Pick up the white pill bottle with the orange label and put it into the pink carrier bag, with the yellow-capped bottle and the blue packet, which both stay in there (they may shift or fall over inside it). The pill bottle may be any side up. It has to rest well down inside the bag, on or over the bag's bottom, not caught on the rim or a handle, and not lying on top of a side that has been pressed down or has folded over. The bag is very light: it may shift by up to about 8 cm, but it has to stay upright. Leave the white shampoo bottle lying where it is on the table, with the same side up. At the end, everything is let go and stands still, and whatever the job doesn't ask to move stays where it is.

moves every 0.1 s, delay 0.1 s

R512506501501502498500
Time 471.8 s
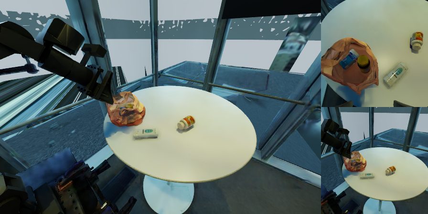C532 R449553346543569559581500441073

R524512502503503496500
R536519502504505495500
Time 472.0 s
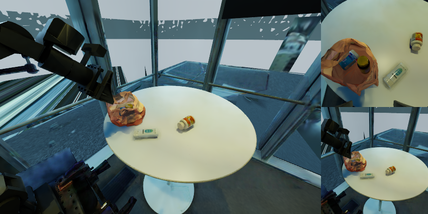C532 R450552346544567560580500440073

R541526502504505495500
R542525506504504494500
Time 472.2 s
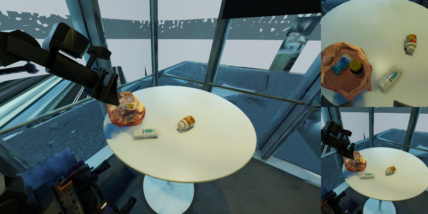C532 R456555345548565559578499437073

R531519509504502495500
R531521510504501495500
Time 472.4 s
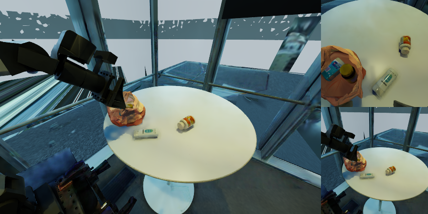C532 R462557345552562558575498434073

R534524509504502495500
R541529508504503495500
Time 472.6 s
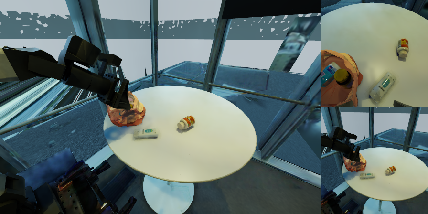C532 R467559346555559559574498433073

R533527507503502497500
R532527508503502496494
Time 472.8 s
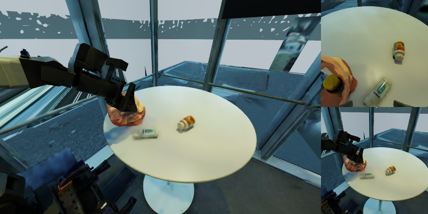C532 R473562346558556559572498431073

R533524509505502495494
R539528510505502494500
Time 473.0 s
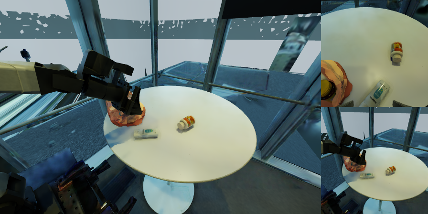C532 R477565347561554559571497429067

R531526507504502496500
R531527507504502496500
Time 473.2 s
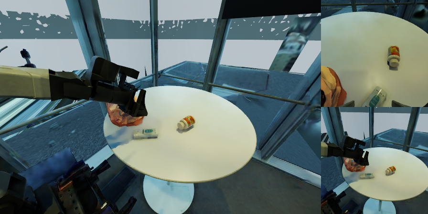C532 R483568348564550559569497428067

R532526508505502495500
R538529509505502495500
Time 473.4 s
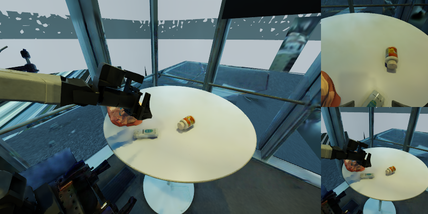C532 R488570349566547559568497427067

R530529506503502497500
R529529506504501497500
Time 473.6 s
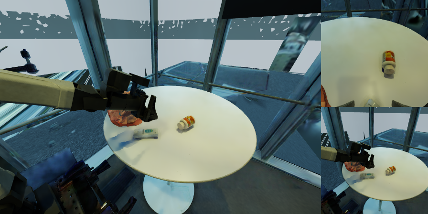C532 R494574350568544558566497425067

R530527507505501496500
R536530508506502495500
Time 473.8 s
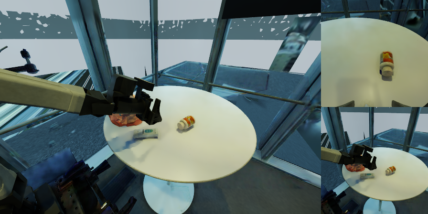C532 R498576351570541559565497424067

R528529505504502497500
R527527506504502497495
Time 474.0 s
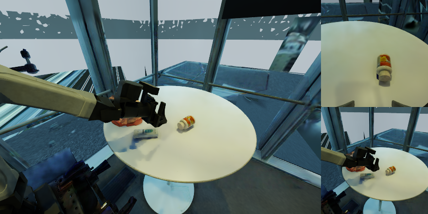C532 R504581351572538558564497423067

R526520507505501496495
R527518508506502496500
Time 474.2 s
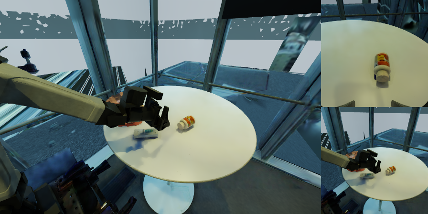C532 R507584352573537558563497422062

R526518506505502497500
R521513506505501497500
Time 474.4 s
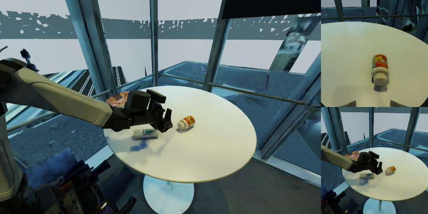C532 R511588353574534558562497422061

R518509505505501497500
R515508505504501498500
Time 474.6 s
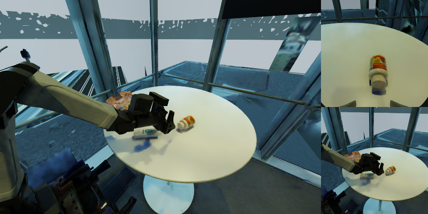C532 R514589353575532557561497421061

R512509504504501499500
R511512503503500500500
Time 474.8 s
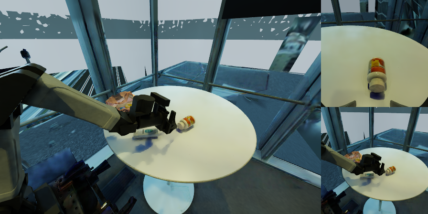C532 R517589354576529558561498421061

R510514502
R510515501502501501500
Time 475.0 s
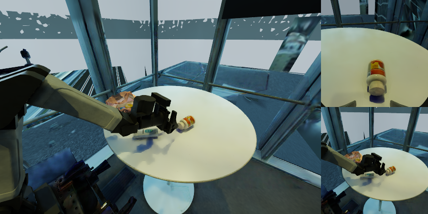C532 R518589355577527558561498421061

R509515502
R506514502
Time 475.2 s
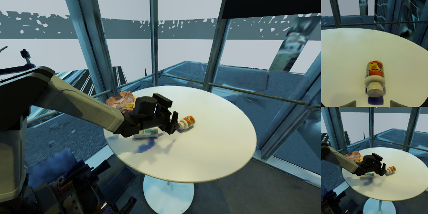C532 R519590355577527558560498420061

R504513501
R502511500
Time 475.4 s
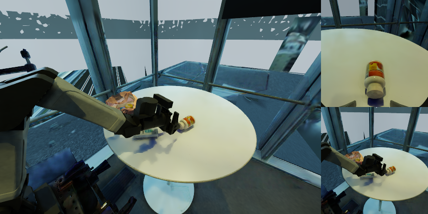C532 R520590355577526558560498420061

R502511499
R501512499
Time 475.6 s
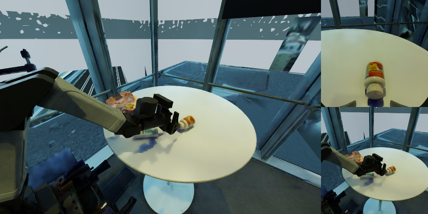C532 R520590355577526558560498420061

R501512499
R501512499
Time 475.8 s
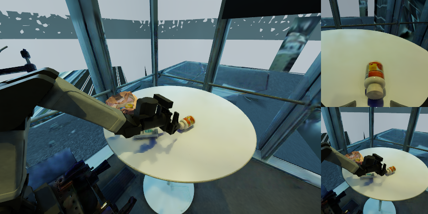C532 R520591355577526558560498420061

R500509500
R500504500
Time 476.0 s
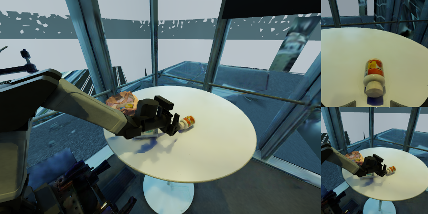C532 R521593355577527557560499420061

hold
R500498501
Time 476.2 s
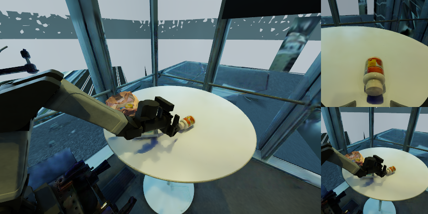C532 R521594355577528557560500420061

hold
hold
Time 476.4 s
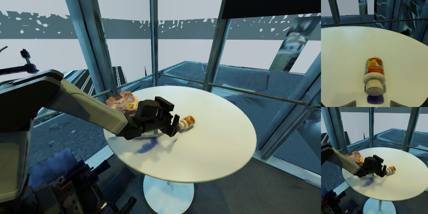C532 R521593355577528558560500420061

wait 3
R506502504
R513505508501500499500
R517509511
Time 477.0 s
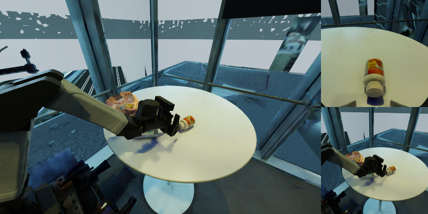C532 R522593356577527558560500420061

R515514510
R511514508
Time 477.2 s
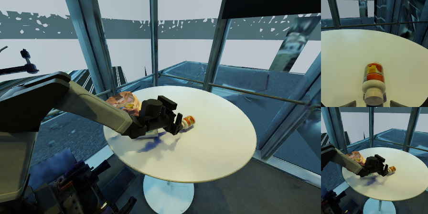C532 R525594358577525558560500420061

R508511506
R506508505
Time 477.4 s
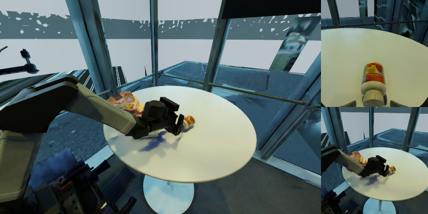C532 R527595359577525558560500420061

R505508504
R504509504
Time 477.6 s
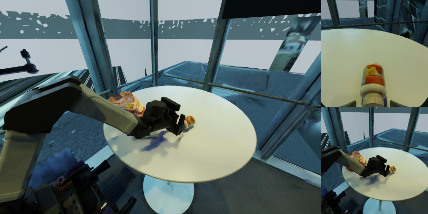C532 R528596360578525558560500420061

R504511504
R504512505
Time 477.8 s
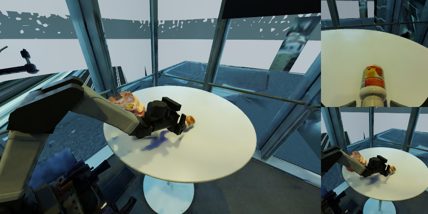C532 R529596360578524558560500420061

R502511504
R500510502
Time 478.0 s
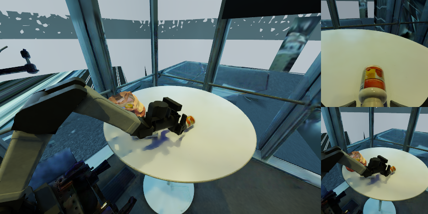C532 R530596361578524558560500420061

R498508501
R498508500
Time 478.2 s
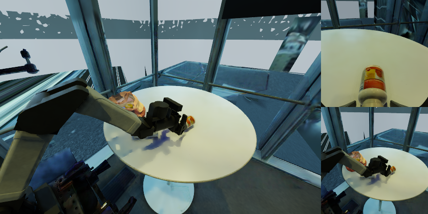C532 R531597361578524558560500420061

R498508500
R498508500
R498508500
R498506500
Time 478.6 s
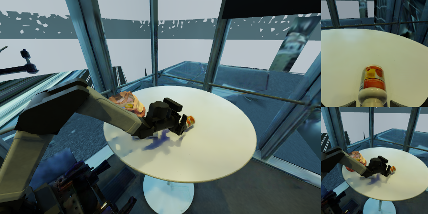C532 R531597361578525558560500420061

R498504500
R498503500
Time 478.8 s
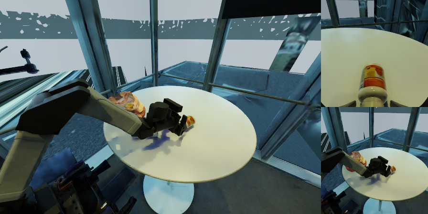C532 R531598361578525558560500420061

R499502500
R499502499
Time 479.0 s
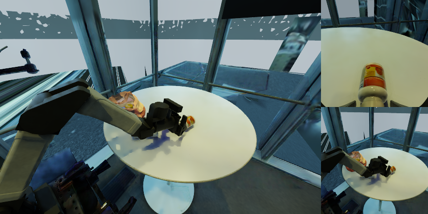C532 R531598361577526558560500420061

hold
hold
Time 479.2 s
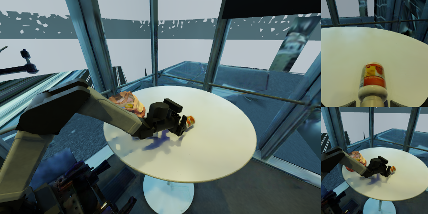C532 R530599361577526558560500420061

hold
R500500500500500500462
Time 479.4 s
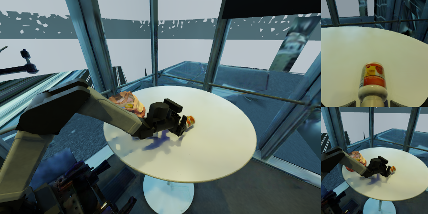C532 R530599361577526558560500420061

R500500500500500500462
R500500500500500500474
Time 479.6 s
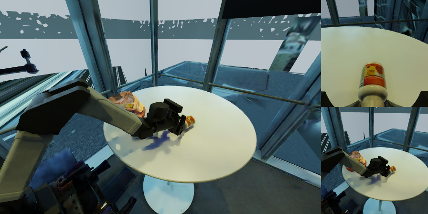C532 R530599361577526558560500420043

R500500500500500500486
R500500500500500500487
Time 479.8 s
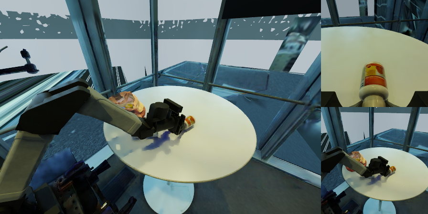C532 R530599361577526558560500420037

R500500500500500500486
R491490500496498499490
R481480499492497497490
R465465498485495496490
R451450497480494494490
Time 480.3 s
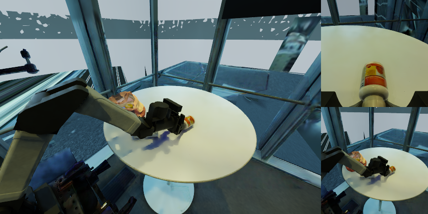C532 R528598361576529558561498421037

R444437499478492492490
R444429498477491489490
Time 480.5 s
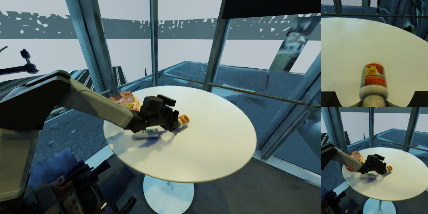C532 R520594361574536558564490424037

R445430493476491489490
R444439489474491490490
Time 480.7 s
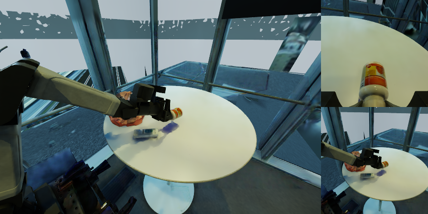C532 R511583363572538559568480430037

R443449487472491491490
R444452488471491492490
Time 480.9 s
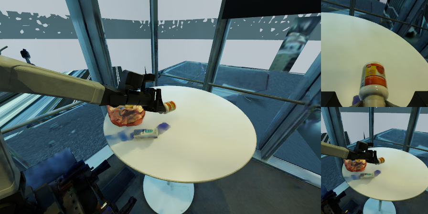C532 R501574363570542558571470437037

R445451489472490491490
R446448489473490491490
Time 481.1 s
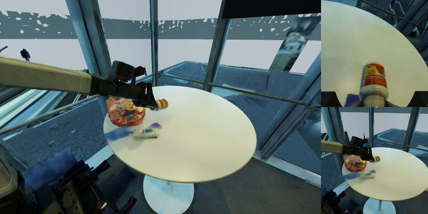C532 R492569364567549556574460446037

R451452488475490491490
R456459487477491492490
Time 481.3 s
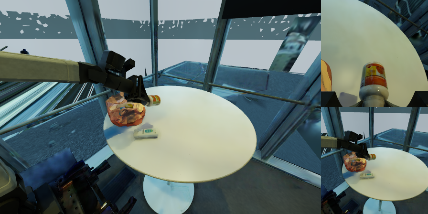C532 R483563365564555554577452458037

R466468486481493493490
R466474485480493493490
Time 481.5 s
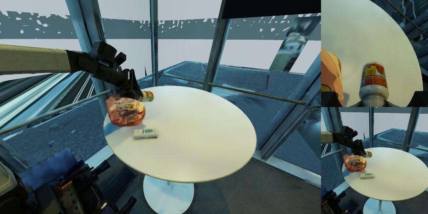C532 R476558365562559552578446468037

R464475488480492493490
R471475490484493493490
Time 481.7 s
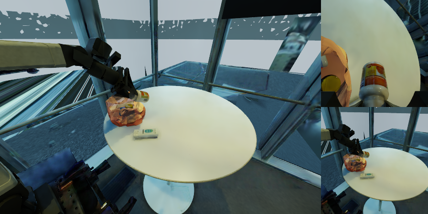C532 R470557365560564548579443477037

R469478494484492494490
R467485494481491495490
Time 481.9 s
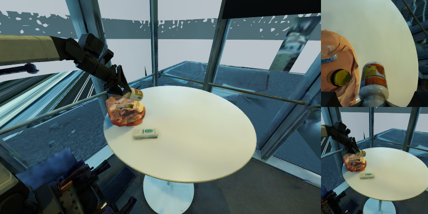C532 R463554365558566547579440487037

R477490494484494495490
R473496497482492496490
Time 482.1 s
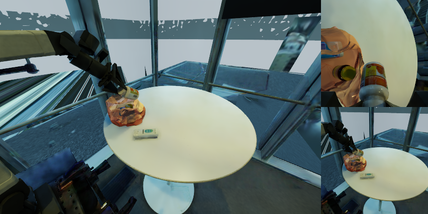C532 R458552365557569544579438495037

R471500496480491497490
R467501498477489497490
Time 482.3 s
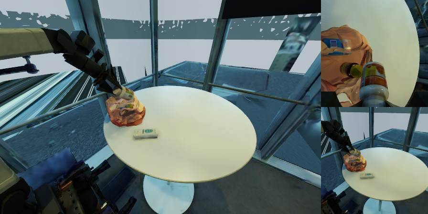C532 R453553366555573541579438504037

R465502499478487497490
R475501496483490497490
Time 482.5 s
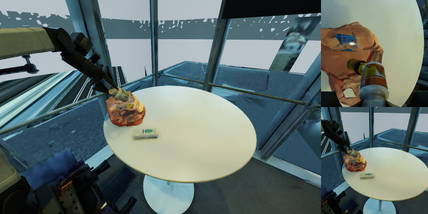C532 R447554367552577536578440516037

R482501494485492498490
R487498495488493498490
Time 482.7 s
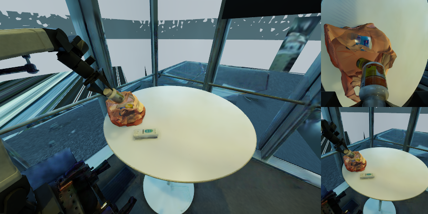C532 R441555368549581532577442527037

R488497498490494497490
R488497499492494497490
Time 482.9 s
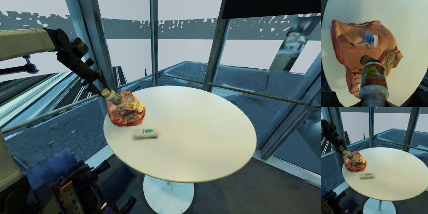C532 R439556367548583528577445532037

R490496499493494497490
R494495500495495497490
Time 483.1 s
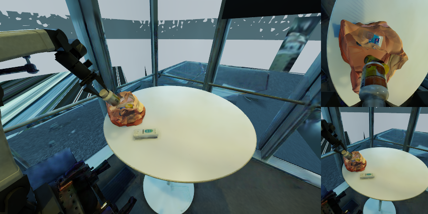C532 R437557367547585525576447537037

R495494500496496498490
R495495501496496498490
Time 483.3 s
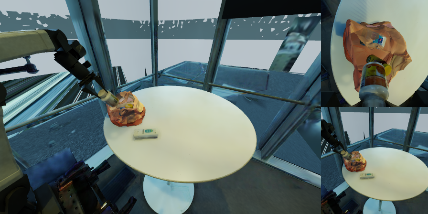C532 R435558367546586523576448540037

R493495502496495498490
R493496502497495498490
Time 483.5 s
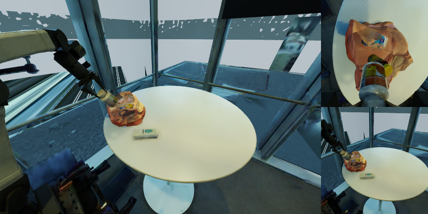C532 R434558367546586522575449542037

R496495501498496498490
R499494501500497498490
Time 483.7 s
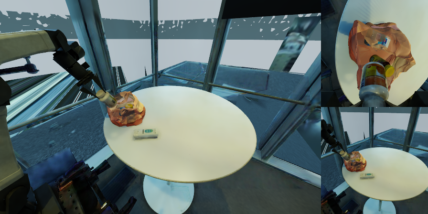C532 R433558367545587521575450544037

R501493502501498498490
R502494502501498498490
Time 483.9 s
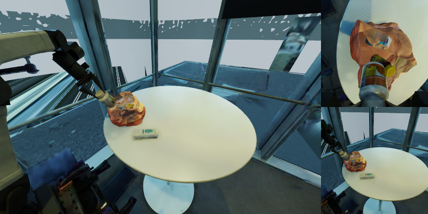C532 R432558367545587520574451545037

R502494503501498498490
R502494503501498498490
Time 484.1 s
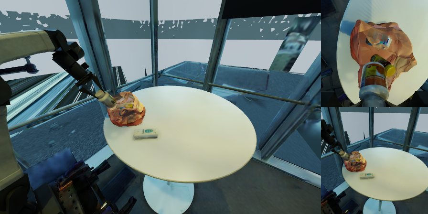C532 R432558367545587520574451545037

R502494503501498498490
R501496502
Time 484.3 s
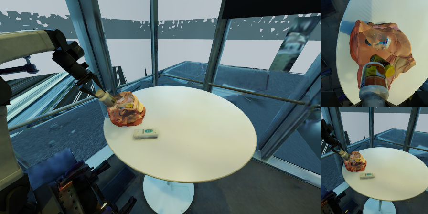C532 R433557367545587521574451546037

R501497501
R501498501
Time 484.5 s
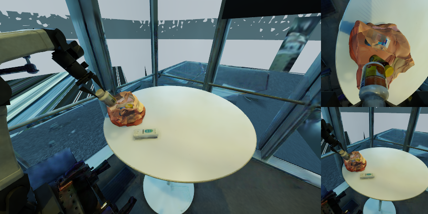C532 R433557367546587521573450547037

hold
hold
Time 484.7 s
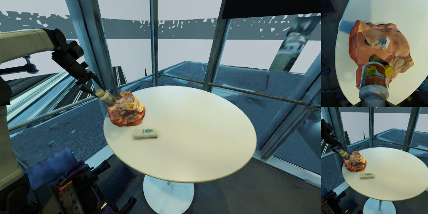C532 R433557367546586521573450547037

hold
hold
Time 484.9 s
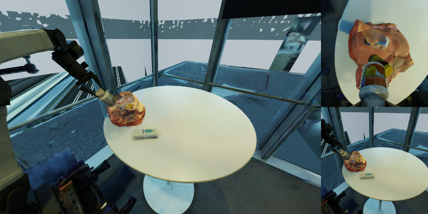C532 R433557367546586521572450547037

hold
R503504503498498501490
R506509505495496502490
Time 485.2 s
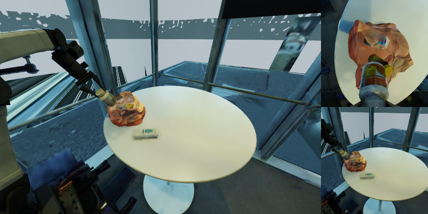C532 R433557367546586521572449547037

R511518509490492504490
R514526511486489506490
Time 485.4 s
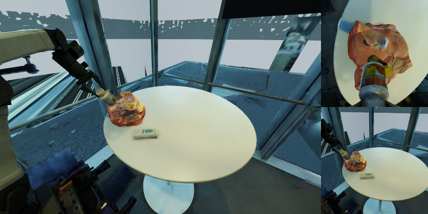C532 R433557369546586521571450550037

R518533511483487508490
R517536510481485509490
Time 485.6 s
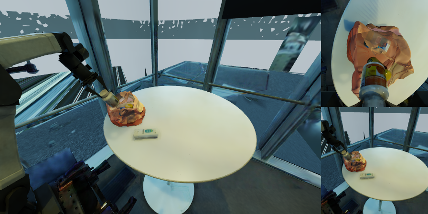C532 R436560371544588518569454556037

R515537510481483510490
R512536509482483511490
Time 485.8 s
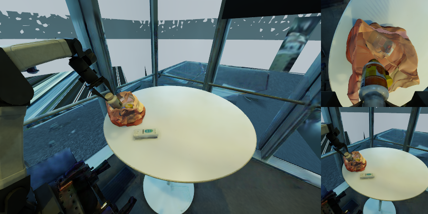C532 R440566374541590513567461564037

R507528504486486509490
R505525501489488509490
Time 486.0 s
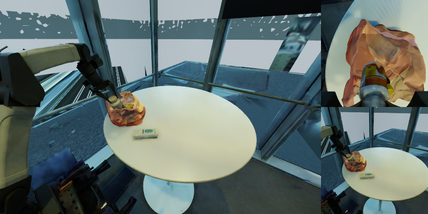C532 R442571376537593508563469571037

R503521499491490508490
R503522500491492508490
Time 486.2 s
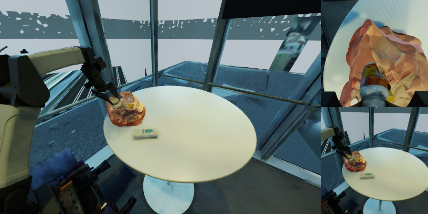C532 R443573376534594506559473576037

R503524500492494507490
R502521499493495506490
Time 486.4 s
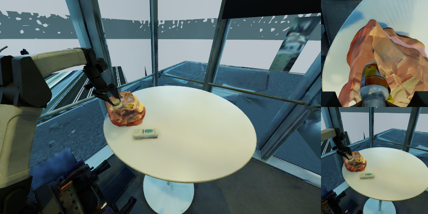C532 R444576377532594504557477579037

R500516497495497506490
R499515497496498505490
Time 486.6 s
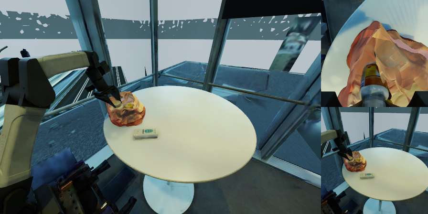C532 R445578378531595503555480581037

R500517497496498505490
R500520497496498505490
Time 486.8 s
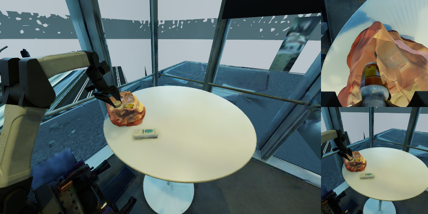C532 R445578378531595503554480582037

R500522497495499506490
R500520497496499505490
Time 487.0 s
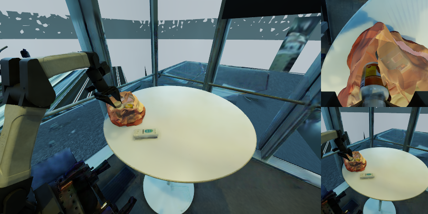C532 R445579378530595502553482583037

R500516497497500505490
R499512497498500504490
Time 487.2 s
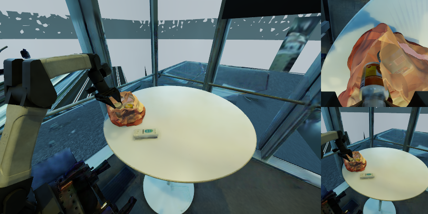C532 R445581378529596501552483584037

R499511496498501504490
R499511496498501504490
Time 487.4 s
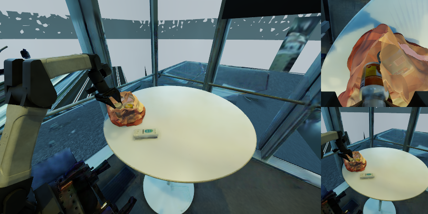C532 R445581378529596501552483584037

R499511496498501504490
R499509496498501504490
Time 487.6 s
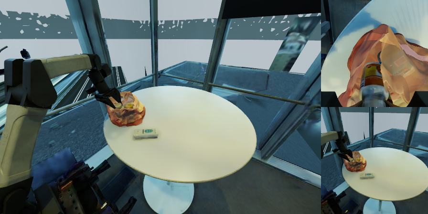C532 R445582378528596501552484584037

R499506498
R499504499
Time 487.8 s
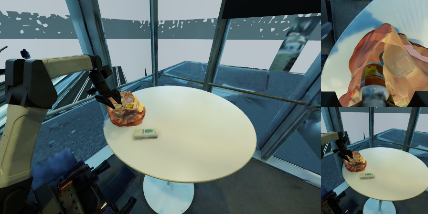C532 R445583377527596500553485583037

R499502499
hold
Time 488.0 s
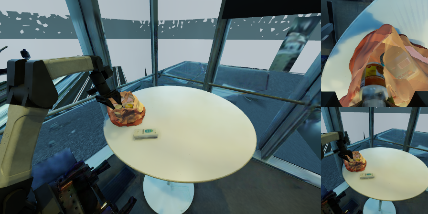C532 R445584377526597499553486583037

hold
hold
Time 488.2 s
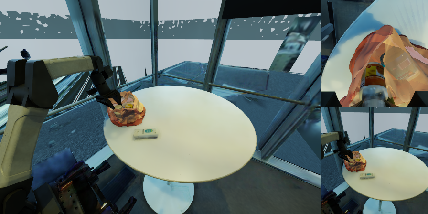C532 R445584377525597499553487583037

R500499499500500499516
R500499499500500499516
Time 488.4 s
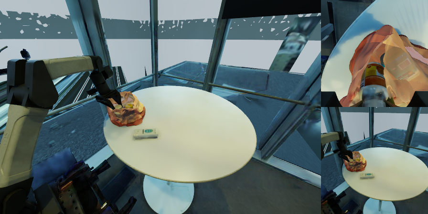C532 R445584377525597499553487583037

R500499499500500499514
hold
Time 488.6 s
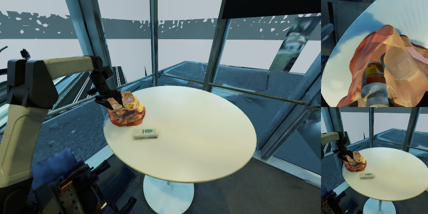C532 R445584377525597499553487583054

hold
hold
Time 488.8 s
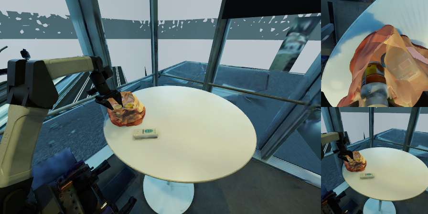C532 R445584377525597499553487584051

R500498500
R500497500
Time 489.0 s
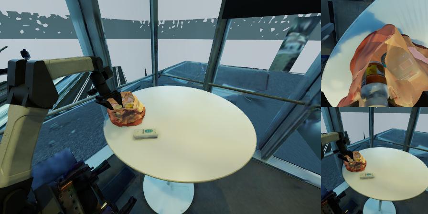C532 R445584377526597498553487584051

R498485499503503499500
R495473497506505497500
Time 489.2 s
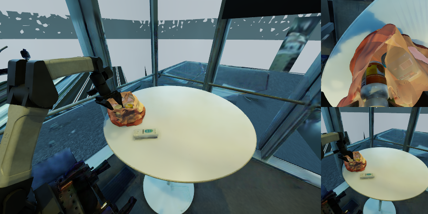C532 R445584377526597498553487584051

R488458491510510495500
R481446486515514493500
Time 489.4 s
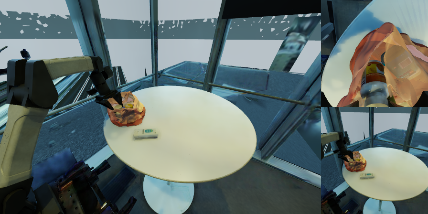C532 R445583376527596499555486582051

R474440482518517492500
R472442478520519491500
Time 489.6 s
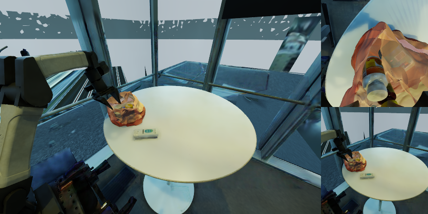C532 R442575375531595504559478578051

R473452475519521492500
R474461474518521493500
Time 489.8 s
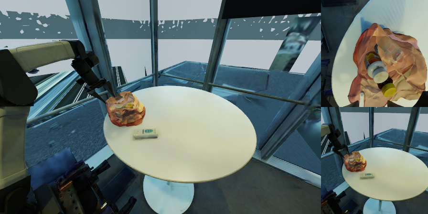C532 R437566372536593512562467571051

R478469478516520494500
R481473481515518495500
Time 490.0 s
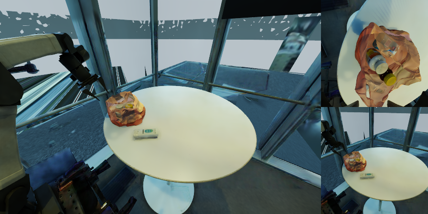C532 R433560369540590517567459562051

R489482487511513497500
R495490490506509498500
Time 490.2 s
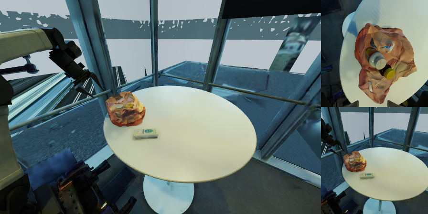C532 R429556367544587521569452554051

R500495493503506499500
R500497495501504500500
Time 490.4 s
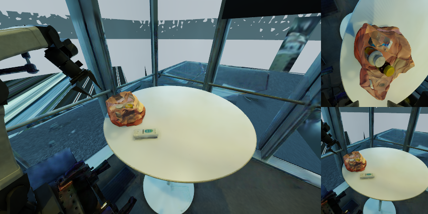C532 R429555366545586522571450550051

R500498495501503500500
R500497496
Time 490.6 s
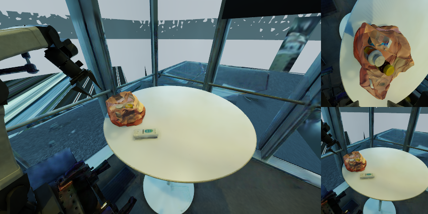C532 R429555366546586521571450549051

R500497496
R500497497
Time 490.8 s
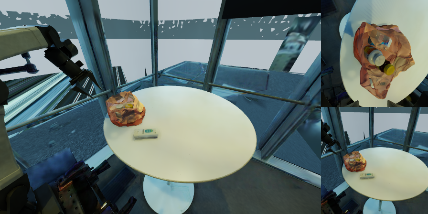C532 R429555366546586521572450548051

R500497498
R500497499
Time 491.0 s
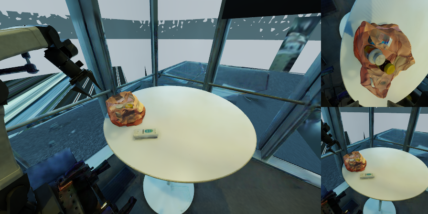C532 R429555365546586520572450548051

hold
hold
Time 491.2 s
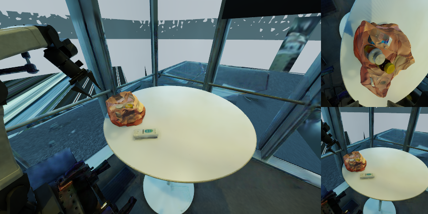C532 R429554365546586521572450547051

hold
hold
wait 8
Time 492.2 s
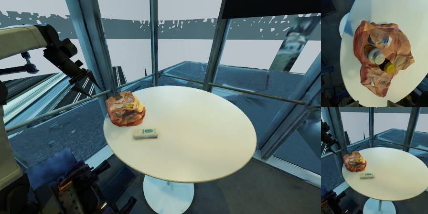C532 R429554365546586521572450547051

hold
hold
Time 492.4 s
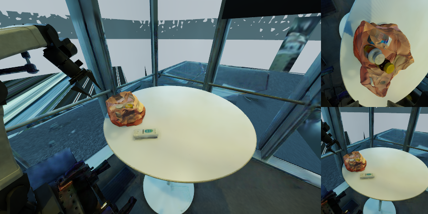C532 R429554365546586521572450547051

done
